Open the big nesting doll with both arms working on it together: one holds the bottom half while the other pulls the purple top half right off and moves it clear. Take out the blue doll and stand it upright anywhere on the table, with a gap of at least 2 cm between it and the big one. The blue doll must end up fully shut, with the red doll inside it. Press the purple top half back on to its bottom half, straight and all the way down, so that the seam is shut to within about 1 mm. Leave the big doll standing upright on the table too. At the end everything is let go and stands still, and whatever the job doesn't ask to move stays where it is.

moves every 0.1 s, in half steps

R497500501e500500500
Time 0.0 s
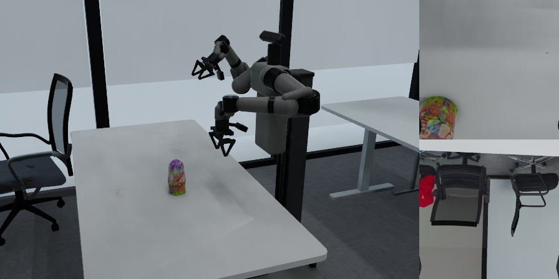C520 R480602763428564472537501407089e546620830 L510660659499600498535498406089e587596624

R493498506498502499500e498502499
R487496512496502501500e496506499
R478494520494506500500e495510496
R471490526489506500500e491512497
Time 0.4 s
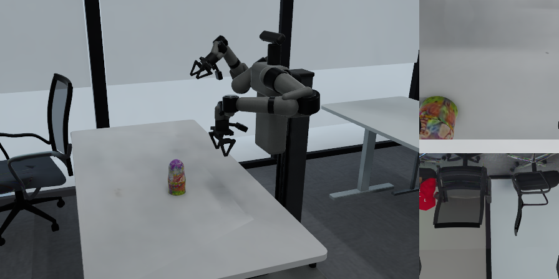C520 R476602765429564471535496406089e545621830 L510660659499600498535498406089e587596624

R463490531489508500500e489516494
R459492536487508500500e486518493
R455496537485508499500e482520491
R449500541482510498500e481524489
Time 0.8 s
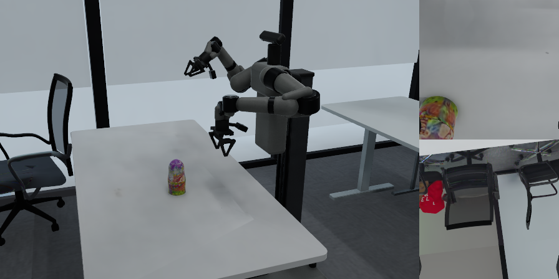C520 R467602772429563469529486405089e542625828 L510660659499600498535498406089e587596624

R448504538481510495500e478526485
R445510533481508495500e472526483
R441518532481506493500e469526480
R440526525482504491500e464528476
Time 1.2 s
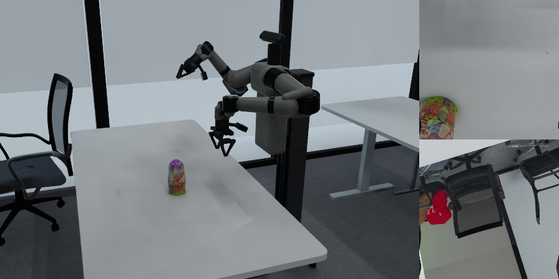C520 R456606778432563463522470407089e537630825 L510660659499600498535498406089e587596624

R438532511482502491500e461528473
R437540498483500489500e459526468
R438546484483498487500e454526464
R444548462483492487500e451522459
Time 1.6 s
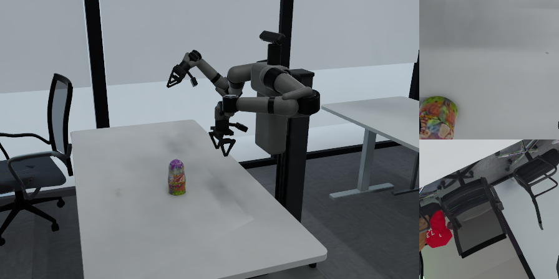C520 R443617776439565455519456412089e528636818 L510660659499600498535498406089e587596624

R446548444488488487500e446518455
R451550425490484488500e443514451
R458548406493480489500e443510447
R469546388496476488500e442504443
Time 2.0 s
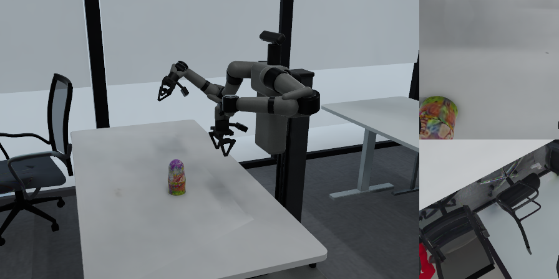C520 R434630759453568444523448418089e517638808 L510660659499600498535498406089e587596624

R480540374500472489500e441498440
R492534365505470493500e444492439
R505528359508468495500e446486438
R520524354510464497500e448482434
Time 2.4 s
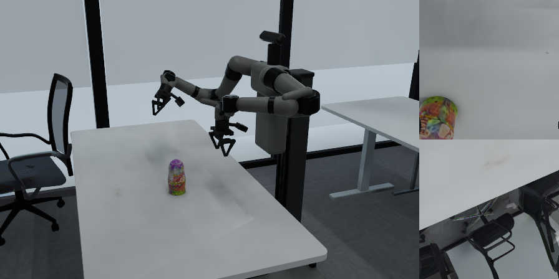C520 R434640731472574439537449422089e507637796 L510660659499600498535498406089e587596624

R529520357515462501500e450476433
R539520363518462504500e456472435
R549516371519462507500e459470436
R555514384520462509500e465468438
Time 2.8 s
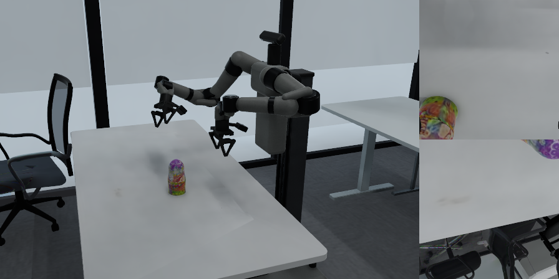C520 R443646706486581442555458428089e499633784 L510660659499600498535498406089e587596624

R557516397523464513500e469464440
R557516408525464513500e474464444
R556514423522466515500e477464447
R548516439523470519500e483466453
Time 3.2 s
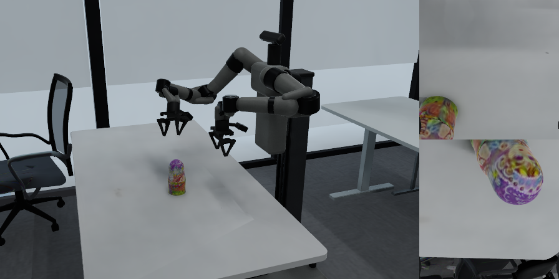C520 R457652685493590456577477440089e493626772 L510660659499600498535498406089e587596624

R546516451521472518500e487468459
R540516459520474516500e488470462
R533512469518478515500e492472465
R527508478514482514500e493476472
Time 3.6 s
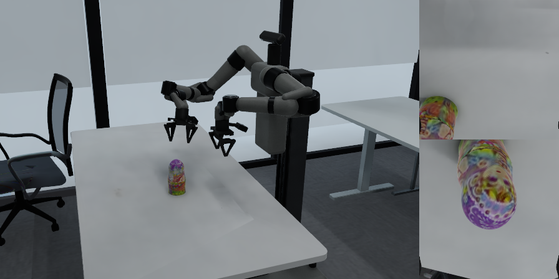C520 R466656677491594467587491452089e492621765 L510660659499600498535498406089e587596624

R518508485512486513500e495482479
R509506493511490510500e497486484
R503502497506494507500e497490490
R498498499502496505500e499494497
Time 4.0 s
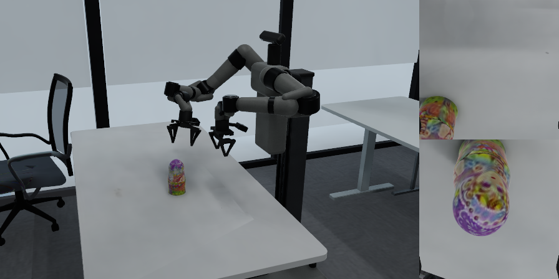C520 R468657676488595472590499457089e491618762 L510660659499600498535498406089e587596624

hold
hold
hold
hold
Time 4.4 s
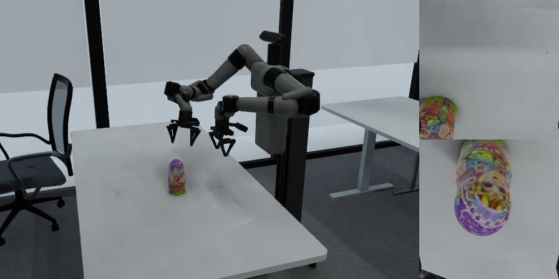C520 R468657676487595472590500457089e491618762 L510660659499600498535498406089e587596624

hold
hold
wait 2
L496504499510492497500
R500502500 L492510497519482494500
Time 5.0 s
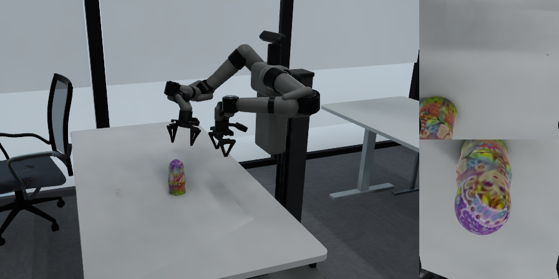C520 R468657676487595472590500457089e491618762 L510661658500600501538501408089e587597624

R498504499 L487516495526476493500
R498504499 L484522496528474493500
R501504498 L487516502518482496500e491502501
R501504498e495486507 L489516502519482494500e491502501
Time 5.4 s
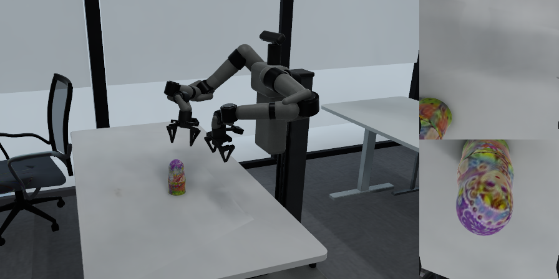C520 R468658676487595472591500458089e491618762 L508665658504598517552512415089e586599624

R501504498e495484509 L480512497523478496500
R496498501 L481510493517482495500
R491500501 L485512501519484494500
R494502498 L484516503525478494500
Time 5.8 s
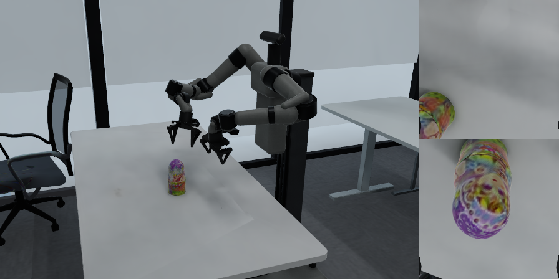C520 R468658676487595472591501459089e490616762 L505665657504596528561520423089e584601624

R496502499e495484507 L489516496519482494500
R499502497e495480509 L489516502521484495500
R494502500 L482518502525478494500
R494500500 L489516500519484494500
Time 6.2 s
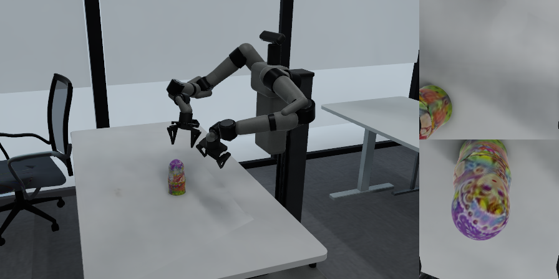C520 R468659675487595472591500459089e490614763 L502669654502591542572528436089e583605625

R496502501 L490516505519484494500
R496504499e495478509 L484518503526478493500
R496502499e494472511 L488518498519482494500
R493500502 L489520500519482494500
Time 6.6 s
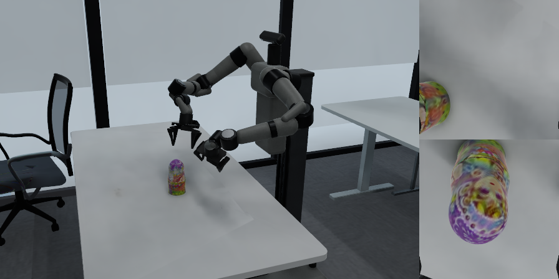C520 R469660675487595472591500459089e489611764 L499672654499584555580533450089e582610626

R489498500 L483516505525480494500
R494502498 L487514500519482494500
R494502498e496474505 L489518502520482492500
R496504499e495466507 L482518502526478493500
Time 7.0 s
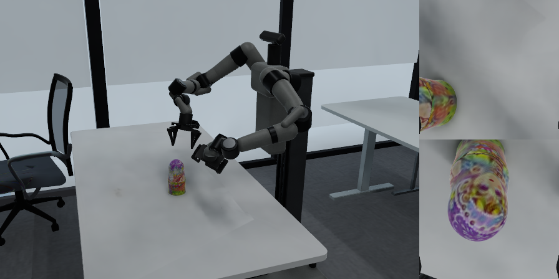C520 R469660675488595472591500459089e489609764 L496674653494575566587536466089e581614627

R490500503 L488516498519484494500
R487498502 L489518500519484494500
R492504499 L483516500524478494500
R492504499e499478504 L488516498517482494500
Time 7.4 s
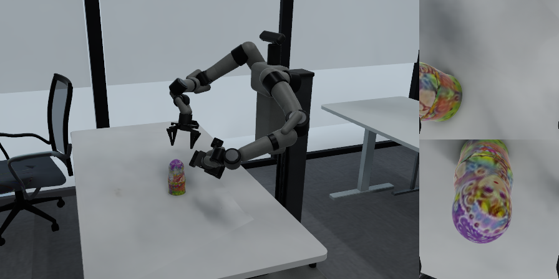C520 R468661675487595472591500459089e489606765 L494678652488566574592536482089e580619628

R494504498e497472503 L489518500519484494500
R493500502 L480514497525478494500
R492498499 L486514497519482494500
R494502500 L486516497519482494500
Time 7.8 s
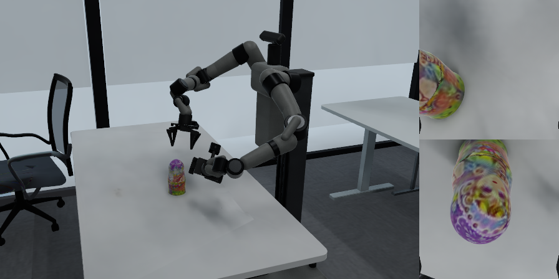C520 R468661675487595472591500459089e489603765 L491680651481556580594534498089e579623630

R494504500 L479514494525478494500
R498504499e500480500 L485514494519482494500
R499504497e500476500 L489518500520484492500
R496502501 L482514496524480494500
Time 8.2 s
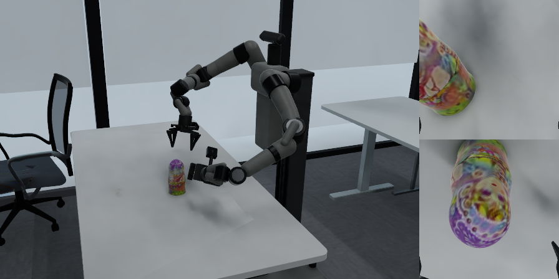C520 R468662675487595472591500458089e488601765 L488683650472545585594530515089e578627632

R494498500 L484512496517484494500
R498500499 L490516498517484494500
R498502499 L484512496519482494500
R496502499 L485516494519482494500
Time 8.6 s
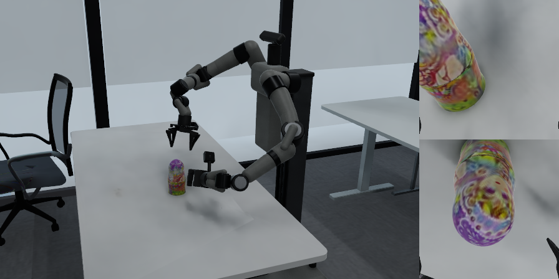C520 R467662675487595472591500458089e488600765 L485685649464536586593524528089e577631634

R498504499e501486498 L486516497518482496500
R501504498e501484498 L485510494518482496500
L488510493517484495500
R496500499 L489510494515486495500
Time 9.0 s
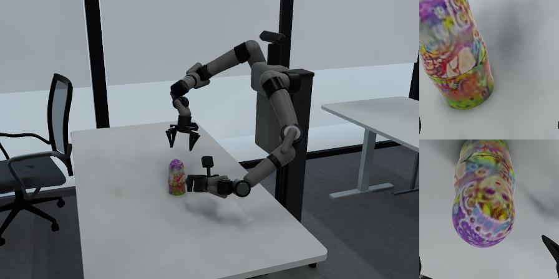C520 R467662674487595472591500458089e488599765 L483688648457528586590517540089e577635636

L491506497510490497500
L491506497509492499500
R501502498 L489506494510490497500
L491508497512490496500
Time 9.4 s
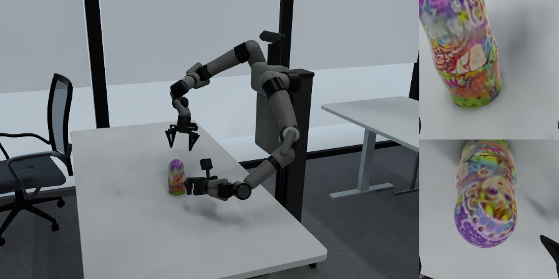C520 R466663675487595472591500458089e488598764 L482689647452524585588514546089e576636637

L494508498511490498500
R501502498e500488500 L492508497511490498500
Re500488500 L491508495510490497500
R497500501 L492506497508492496500
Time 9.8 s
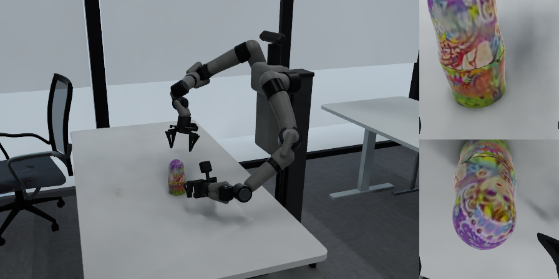C520 R467663674487595472591500458089e489598764 L481690647448520583586509551089e576638639

L492504497510490497500
R500502500 L493506495510490497500
L492508497511490498500
L491508497511488498500
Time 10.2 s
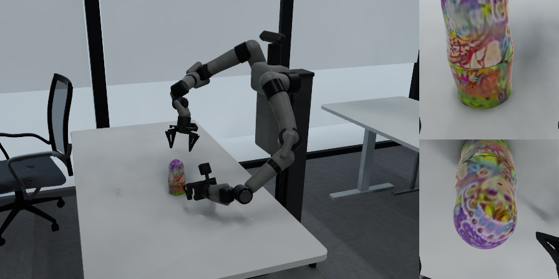C520 R466663674487595472591500458089e489598764 L479691646444516581583505556089e576639640

L491508497512488496500
R498502499 L493506495510492497500
L495504496505496498500
hold
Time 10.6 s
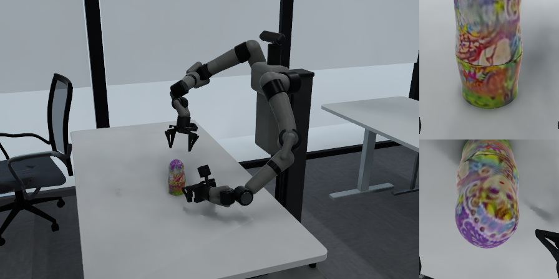C520 R466663674487595472591500458089e489597764 L479692646441513580580501559089e576641641

hold
hold
hold
R499506497 L493504508
R497512497 L487510519
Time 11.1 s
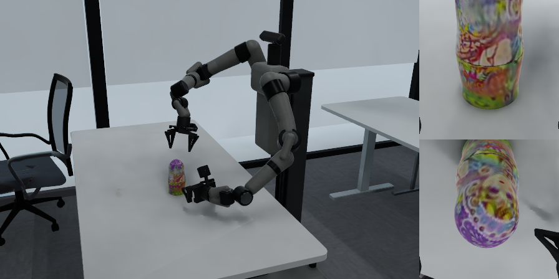C520 R466663674486595472591500458089e489597764 L478692646441513579580501560089e576641641

R498516495 L482514525
R499518496 L484516526
R499514496 L489510519
R499512496 L491512520
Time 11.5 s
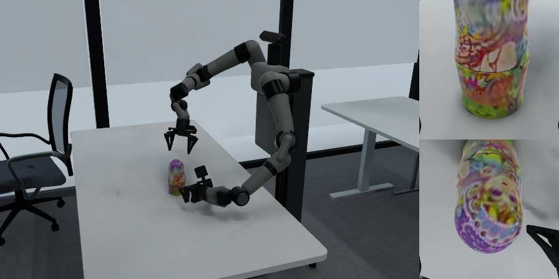C520 R465666673486595472591501458089e489599762 L475694650440512579580501561089e573643643

R498514495 L487516523
R498516495 L485518529
R498516493 L485516531
R499512496 L490510522
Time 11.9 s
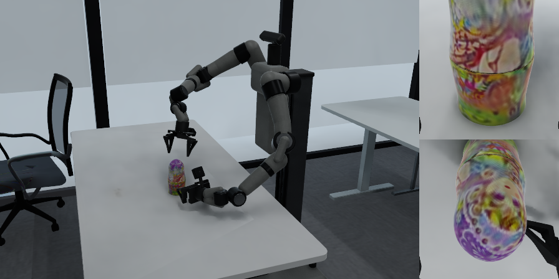C520 R464668672486595472591501458089e489601761 L472697654440512579579500561089e571644645

R502516494 L490506522
R498520495 L487508525
R498524493 L484508532
R500524494 L483508534
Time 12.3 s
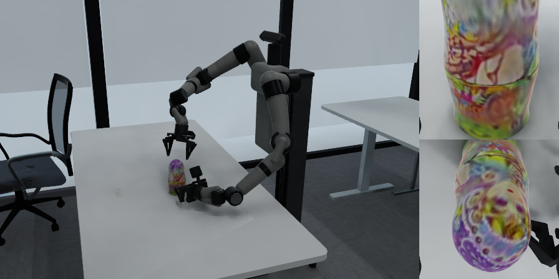C520 R463671671486595472591501458089e489603759 L469698658440512579579501561089e569645647

R501522492 L485508531
R500522494 L486506527
R500522494 L487508523
R501520496 L490510522
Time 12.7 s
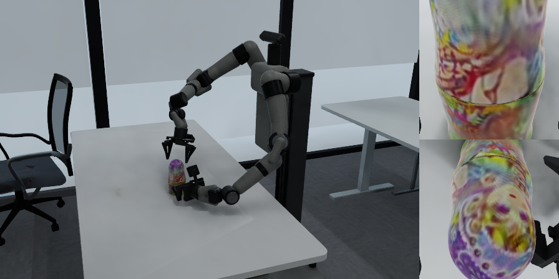C520 R463674670486595472591501458089e490604758 L467698661440512579579501561089e567646648

R503514497 L494508517
R503514497 L494504517
R501514498 L492504516
R503516499 L491504518
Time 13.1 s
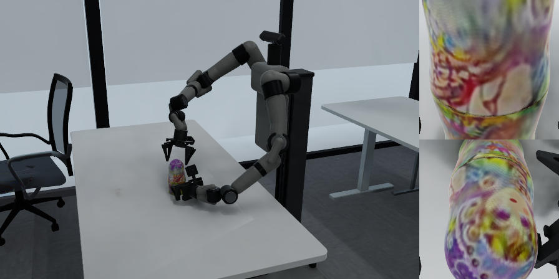C520 R462677669486595472591501458089e490605756 L465699664440512579579501561089e566647649

R503516499 L491502518
R503514499 L493504514
R503512499 L494506515
R501512498 L494504515
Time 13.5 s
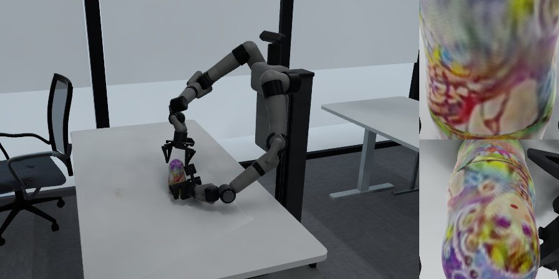C520 R462678668486595472591501458089e490606756 L463699666440512579579501561089e565647650

R501512498 L494504515
R503512499 L495504513
R503512499 L494502515
R503512499 L495504513
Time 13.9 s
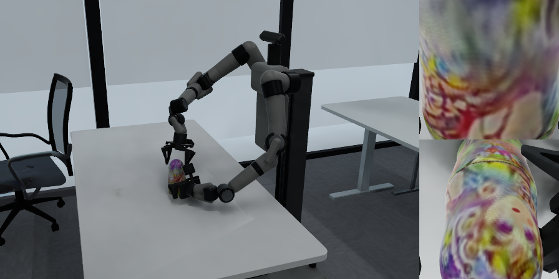C520 R462680668486595472591501458089e491607755 L462699667440512579579500561089e564647651

R503512499 L495504513
R503512499 L493502514
R503512499 L495504513
R503512499 L497506514
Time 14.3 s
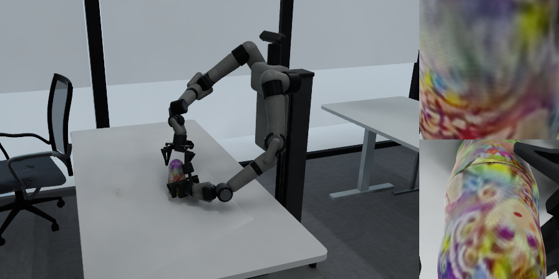C520 R462681667486595472591501458089e491607754 L461699669440512579579501561089e563647651

R503510499 L498506512
R502508501 L498504510
R502506501 L500504506
R504506501 L500504506
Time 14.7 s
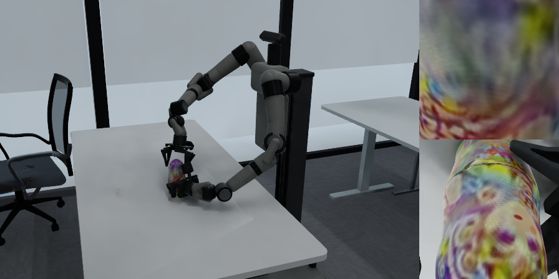C520 R462682667486595472591501458089e491608754 L460699669440512579579500561089e563647651

R504504501 L502504507
R504504501 L502504507
R502504501 L501502504
hold
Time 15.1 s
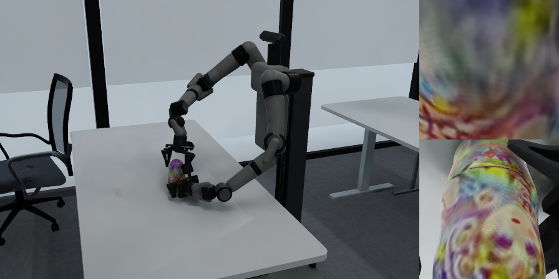C520 R462682667486595472591500458089e491608754 L460699670440513579580500560089e563647651

hold
hold
hold
R500500500500500500460 L500502500500498500460
R500500500500500500460 L502502501500498500460
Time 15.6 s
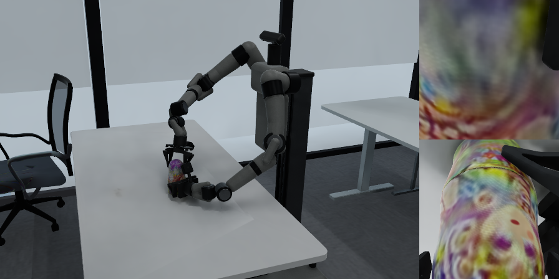C520 R462682667487595472591500458071e491608754 L460700670440513579579501561078e563647651

R500500500500500500460 L502500501500500500460
R502500501500500500460 L501500503502500501460
R502500501500500500460 L501498503502500501460
R499500502500500500460
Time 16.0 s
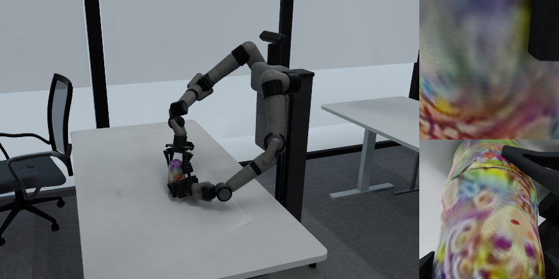C520 R462682667486595472591500458067e491608754 L460700670439513579579500561078e563647652

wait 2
R500496500
R500492500
R500482500
R498474499
R501458498
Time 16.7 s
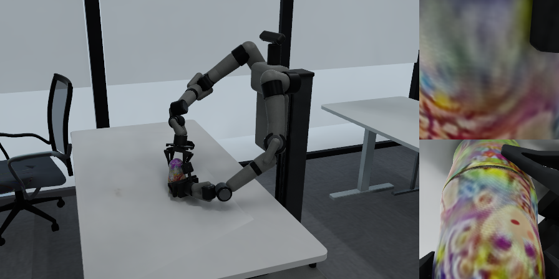C520 R463681668487595472591500458067e491607755 L460699671440512579580500560078e563648652

R499442497 L499500496
R492428497 L498500495
R484426503
R463428508
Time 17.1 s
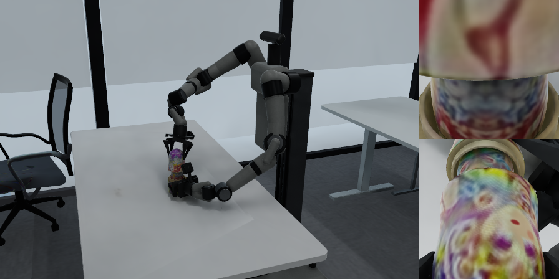C520 R463670667488595471591499458067e490602755 L460699671440512579580500560078e563648652

R450436507
R430440511
R419440511
R421436507e513432454
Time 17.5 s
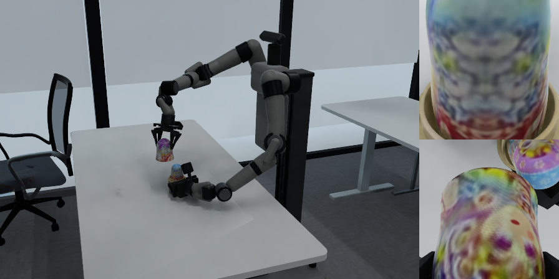C520 R448659670488595472591499458067e490594751 L460699670440512579580500561078e563648652

R428436505e524426441
R454454498
R486474493
R505490487
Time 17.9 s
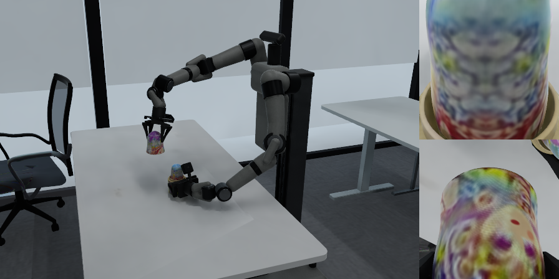C520 R440652671486595472591501458067e493586745 L460699670440512579580500561078e563648652

R502494494
R501494496
R499494497
hold
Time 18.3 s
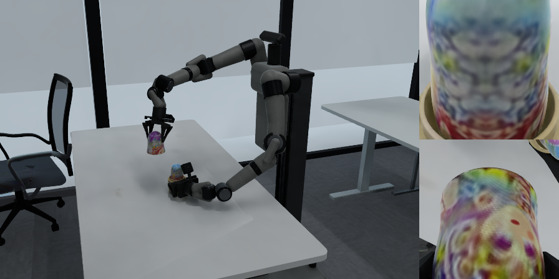C520 R441652671487595472591500458067e493586744 L460699670440512579580500561078e563648652

hold
hold
hold
L500500500499500502514
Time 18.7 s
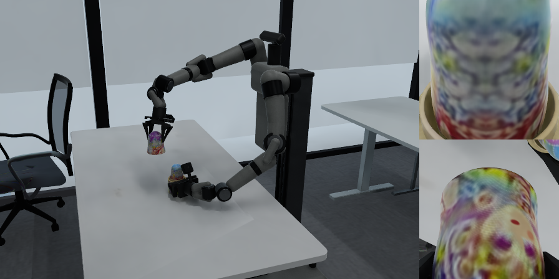C520 R441652671487595472591500458067e493586744 L460699670440512579579500561078e563648652

L500500500499500502513
L501500503500502500512
L501498504
hold
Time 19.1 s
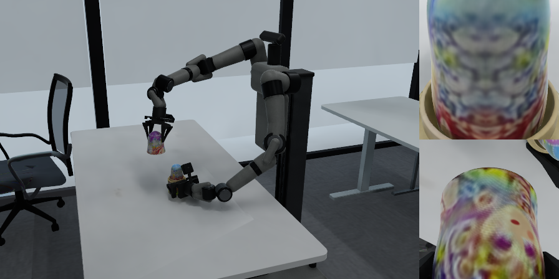C520 R441652671487595472591500458067e493586744 L460700670440512579579500561089e563647651

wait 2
L499484502
L498468499
L496450499
L502448488
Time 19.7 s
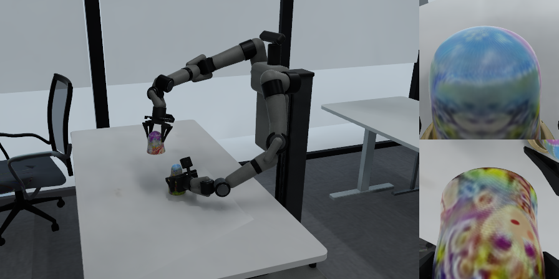C520 R441652671487595472591500458067e493586744 L459693672441511580580501560089e565646649

L503452491499498497490
L505460493499498497490
L504478495499498497481
L505490498501498498488
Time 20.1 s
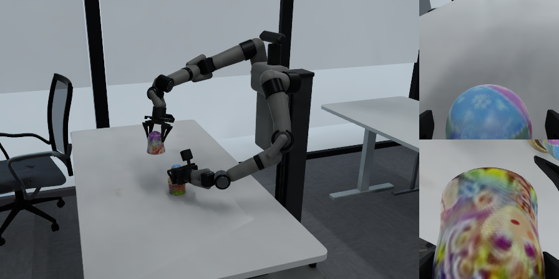C520 R441652671487595472591500458067e493586744 L460685671440512579580502560068e570642644

L503496499501498498483
L503498499501500498490
L503502499501500496460
L503502499503500497460
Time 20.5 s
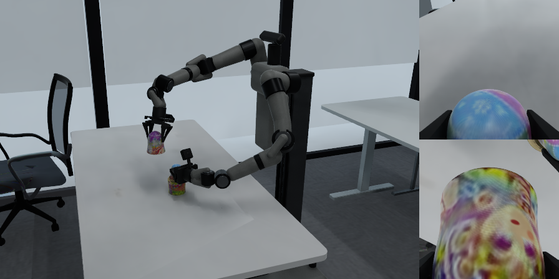C520 R441652671487595472591500458067e493586744 L460684671440512579580502560046e570642643

L501502498501498498460
L503502499501498498460
L503502499501500498460
L501502498501500498460
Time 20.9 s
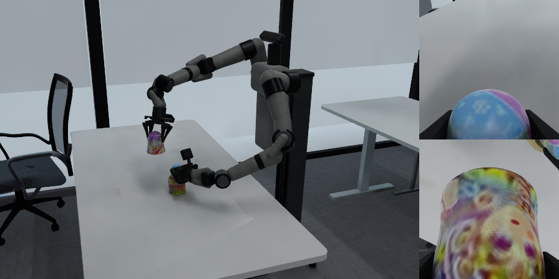C520 R441652671487595472591500458067e493586744 L460684671440512579580501561044e570641643

L499494497
L499488497
L499470497
L496452499
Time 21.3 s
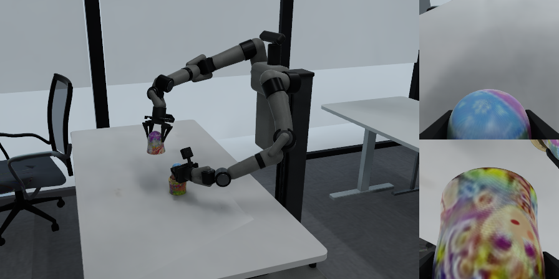C520 R441652671487595472591500458067e493586744 L460681671440512579580500560044e572639641

L492432497
L494424493
L498424493
L502428490
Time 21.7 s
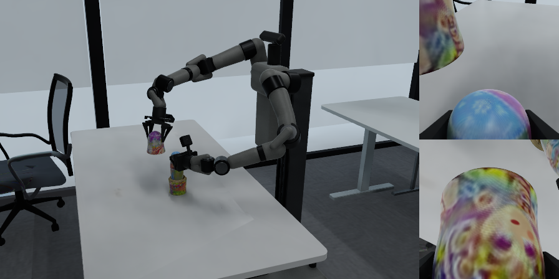C520 R441652671487595472591500458067e493586744 L460668670440512579580500560044e574633636

L501456492
L499482496
L499496497
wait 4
R506508500 L500496487
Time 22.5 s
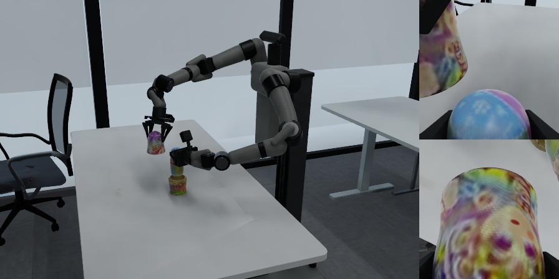C520 R441652671487595472591500458067e493586744 L460664669440512579580501560044e575630634

R513514498 L502494477
R518518498 L504494467
R518524502e498498510 L503494463
R517526506e498498510 L504492465
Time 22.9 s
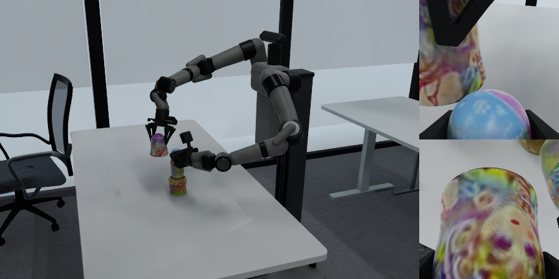C520 R445655670487595472591500459067e492587746 L461663664440512579580500560044e576629634

R513518505 L504492467
R511510500 L504492465
R511512500 L501494475
R513518500 L500498477
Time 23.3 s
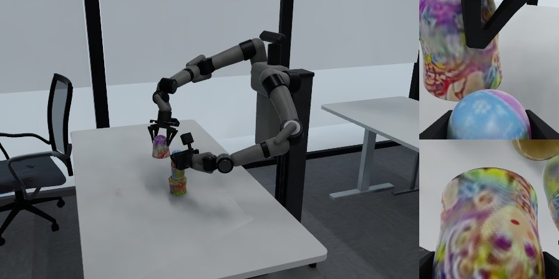C520 R446656669486595471591501459067e492587748 L462663660440512579579499561044e576629633

R518524502 L501502475
R525528501 L501504468
R525528501 L500506470
R523526500 L499506474
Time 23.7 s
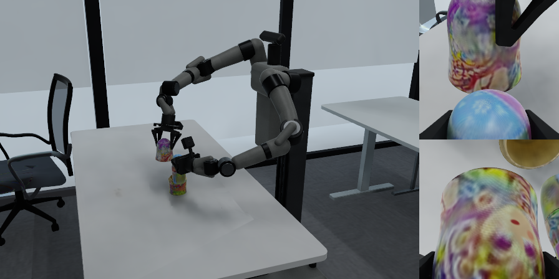C520 R450659669486595471591501458067e491589750 L463666654440514579579500561044e576629633

R523526500 L499506474
R525528501 L499506474
R525528501 L499506474
R516520504 L497500484
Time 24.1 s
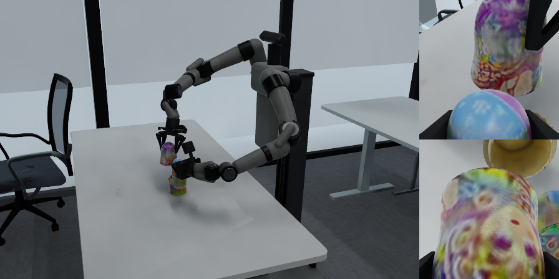C520 R455664668486595471591501459067e491591752 L463669648440513579579499561044e574630634

R512520502 L497504490
R514524503 L498512489
R521530501 L498524487
R521532501 L498524489
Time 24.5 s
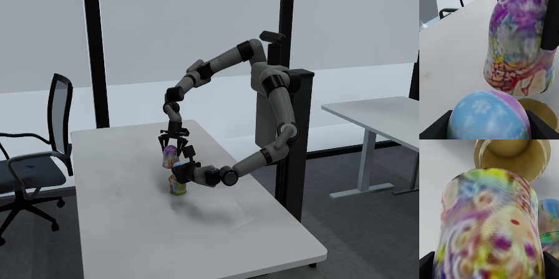C520 R457667668486595471591501458067e490593752 L464672645439513579579499561044e573632636

R519530501 L498522489
R521528501 L498520489
R518526502 L498518489
R515524501 L496514492
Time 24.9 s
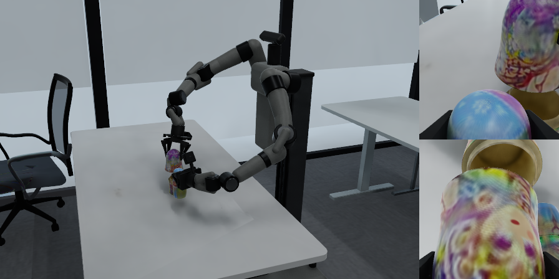C520 R460671667486595471591501458067e490595753 L464677643439513579579499561044e570635638

R510518502 L495506496
R510516502 L496506499
R506514500 L496510501
R508516501 L498514499
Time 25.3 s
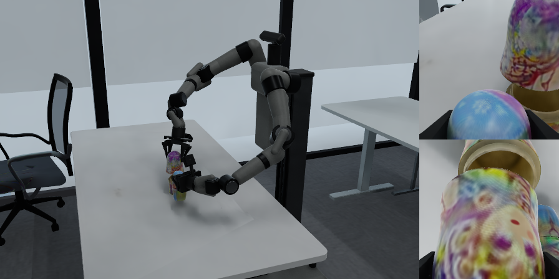C520 R461673667486595471591501458067e490596753 L464679642439513578579499561044e568636639

R506516502 L497512501
R506516502 L497510501
R506514500 L497510501
R506514502 L497508501
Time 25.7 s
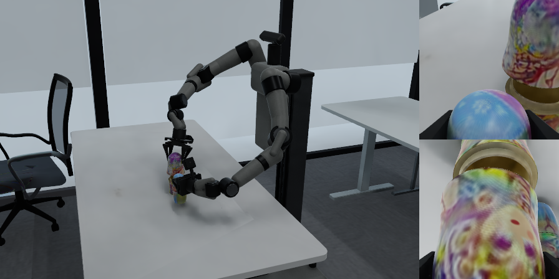C520 R462675667487595471591500458067e490597753 L464683642439512578579499561044e566638641

R504512501 L496506501
R504512501 L496504501
R504514501 L497504501
R504514501 L497506501
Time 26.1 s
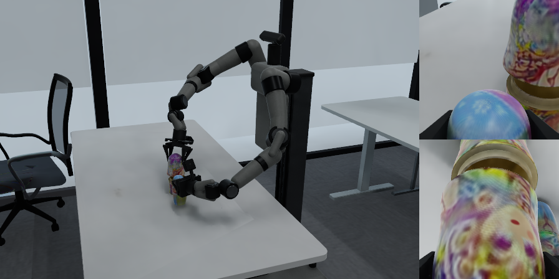C520 R462676667487595471591500458067e490598753 L464684642439512578579499561044e565639642

R504514501 L497508501
R504512501 L497506501
R504512501 L497506503
R503514503 L497506501
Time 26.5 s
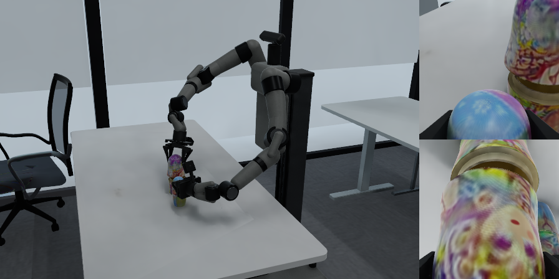C520 R462677667486595471591500458067e491599753 L464686642439512578579500561044e563639643

R506514502 L499510502
R506512502 L501512503
R504510501 L501512503
R504508501 L503510503
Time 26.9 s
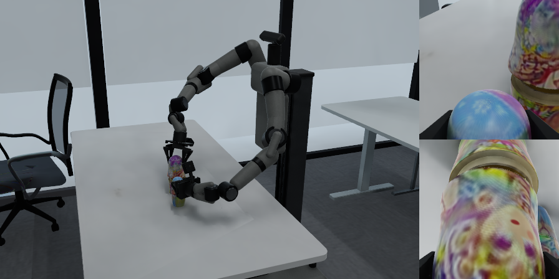C520 R462678667486595471591500458067e491599753 L463686642439511578579501561044e561639644

R503508503 L503510503
R503506503 L505510504
R504506501 L505510504
R504506501 L503510503
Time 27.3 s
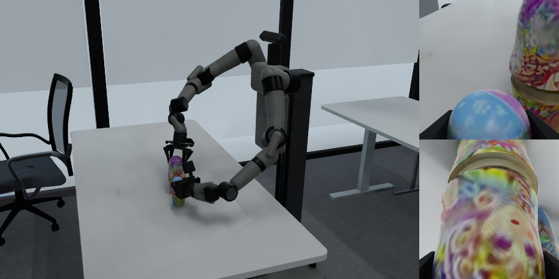C520 R462678667487595471591500458067e491599753 L463686642439512579579501561044e561639644

L503508503
L505508504
L504508501
L503508503
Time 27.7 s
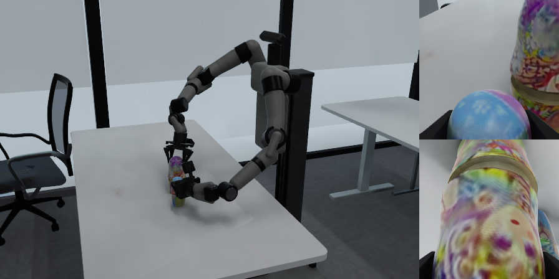C520 R462679668487595472591500458067e491600753 L463686642439512579579502561044e561639644

L504508501
R502504501 L504508501501500498540
R504506499 L504506501501500498540
R506508500 L508504495501500498540
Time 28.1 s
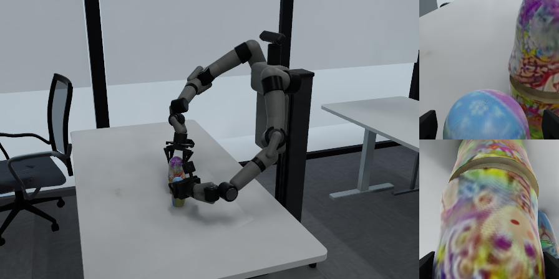C520 R463680668486595472591501458067e491600753 L463687642440512579580501561075e561640644

R504506499 L511498487500500500522
L508490484500500500507
R502504501 L508486479
R502504501 L511484476
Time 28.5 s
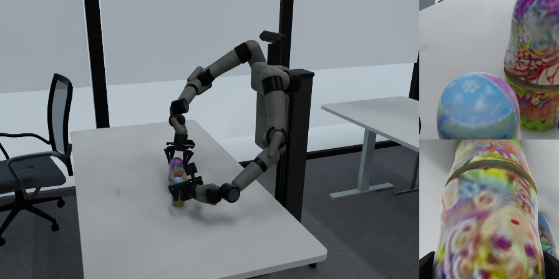C520 R463680668487595472591500458067e491601753 L466688641440513579580500560089e562640644

R502504501 L508480477
R502504501 L508480479
L504482484
R500504500 L503484486
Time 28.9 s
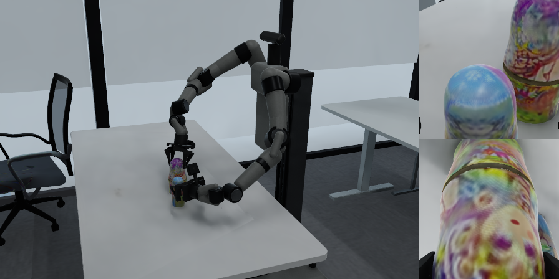C520 R463681668487595471591500458067e491601753 L468687638440513579580500560089e564639642

R500506500 L503482486
R502506501 L502482482
R501506503 L502482482
R501508503 L501482485
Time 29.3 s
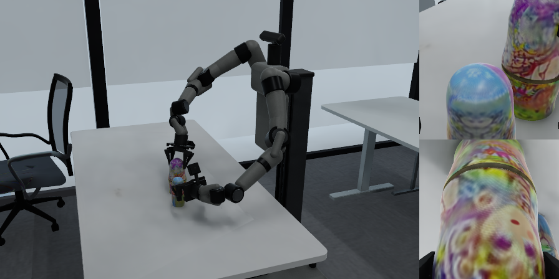C520 R463681667486595471591500458067e491601753 L469686637441513579580500560089e564639642

R501508503 L501484485
R501508503 L504486484
R501508503 L503484486
R501508503 L503484486e497486490
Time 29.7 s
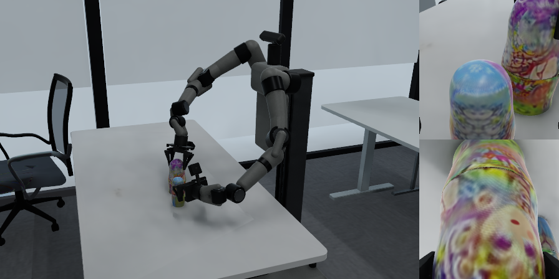C520 R463682668486595472591501458067e491602753 L470685635440513579580500560089e565638641

R503506499 L504484484e497486490
R504504499 L500484487
R504508499 L495482490
R504512499 L495484492
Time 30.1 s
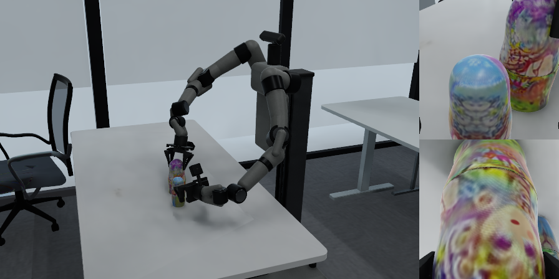C520 R463682668486595471591501458067e491602753 L471685634441513579580499560089e565637640

R504516499 L494484493
R503518503 L494484493
R504518506 L493484495
R506518507 L493486495
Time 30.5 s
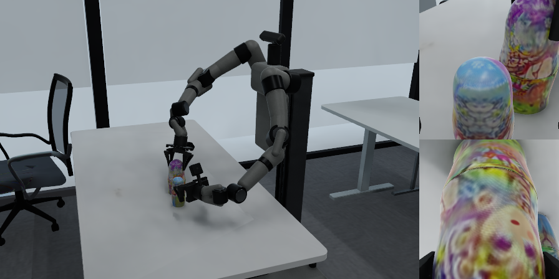C520 R462682667485595471591501458067e491602752 L471684633440513579580500560089e565637640

R506518507 L497490497
R506516507 L498494499
R506516507
R506516507
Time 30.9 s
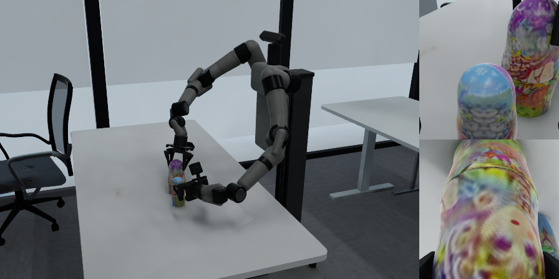C520 R462682667485594471591501458067e491602752 L471683633440512579580500560089e565637640

R506516507
R506516507
R505508508501500496524
R506500507501500496524
R506492507501500496522
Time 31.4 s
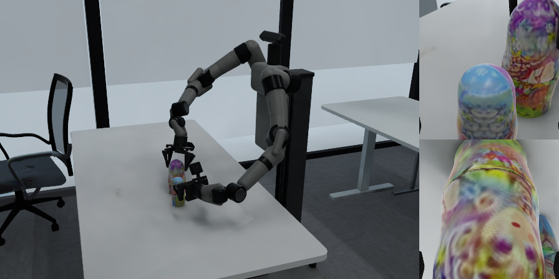C520 R463683667486595471591500458087e491601753 L471683633440512579580500560089e565636640

R505486504501500498505
R503456503
R499426504
R494410500
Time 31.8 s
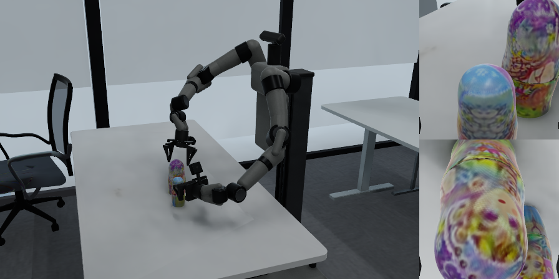C520 R464676668488595471591499458089e490599754 L471683633440512579580501560089e565636640

R491414501
R496452505
R497480503
R501498504
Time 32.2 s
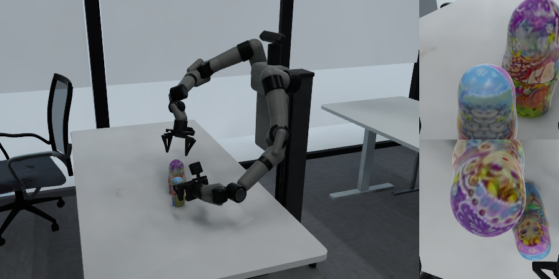C520 R463665667486594470591500458089e490592755 L471683633440512579580501560089e565636640

R501500503
R501500504
R501498504
hold
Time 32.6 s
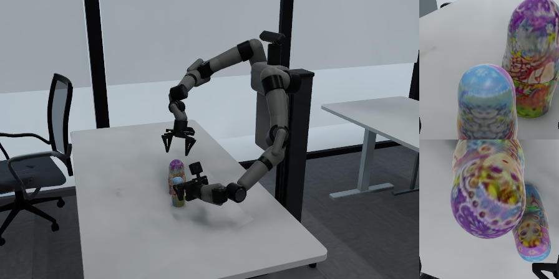C520 R463665667486595471591500458089e490592755 L471683633440512579580501560089e565636640

hold
hold
hold
hold
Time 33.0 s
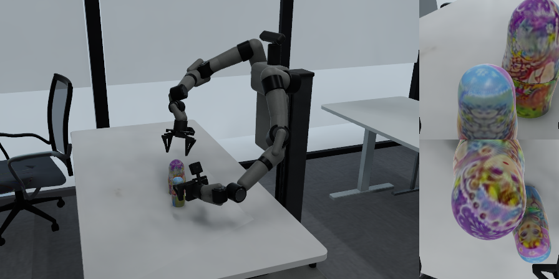C520 R463665668486595471591500458089e490592755 L471683633440512579580501560089e565636640

hold
hold
hold
hold
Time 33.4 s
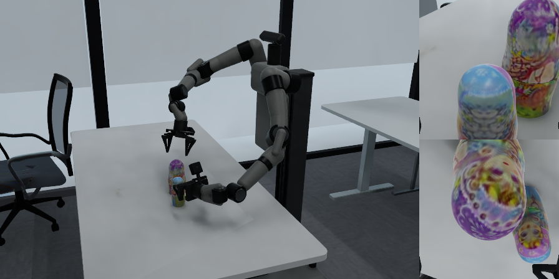C520 R463665668486595471591500458089e490592755 L471683633440512579580501560089e565636640

hold
hold
hold
hold
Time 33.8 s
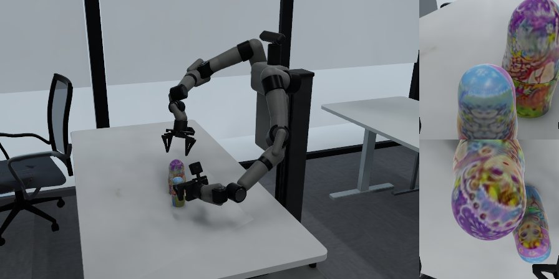C520 R463665668486595471591500458089e490592755 L471683633440512579580501560089e565636640

done
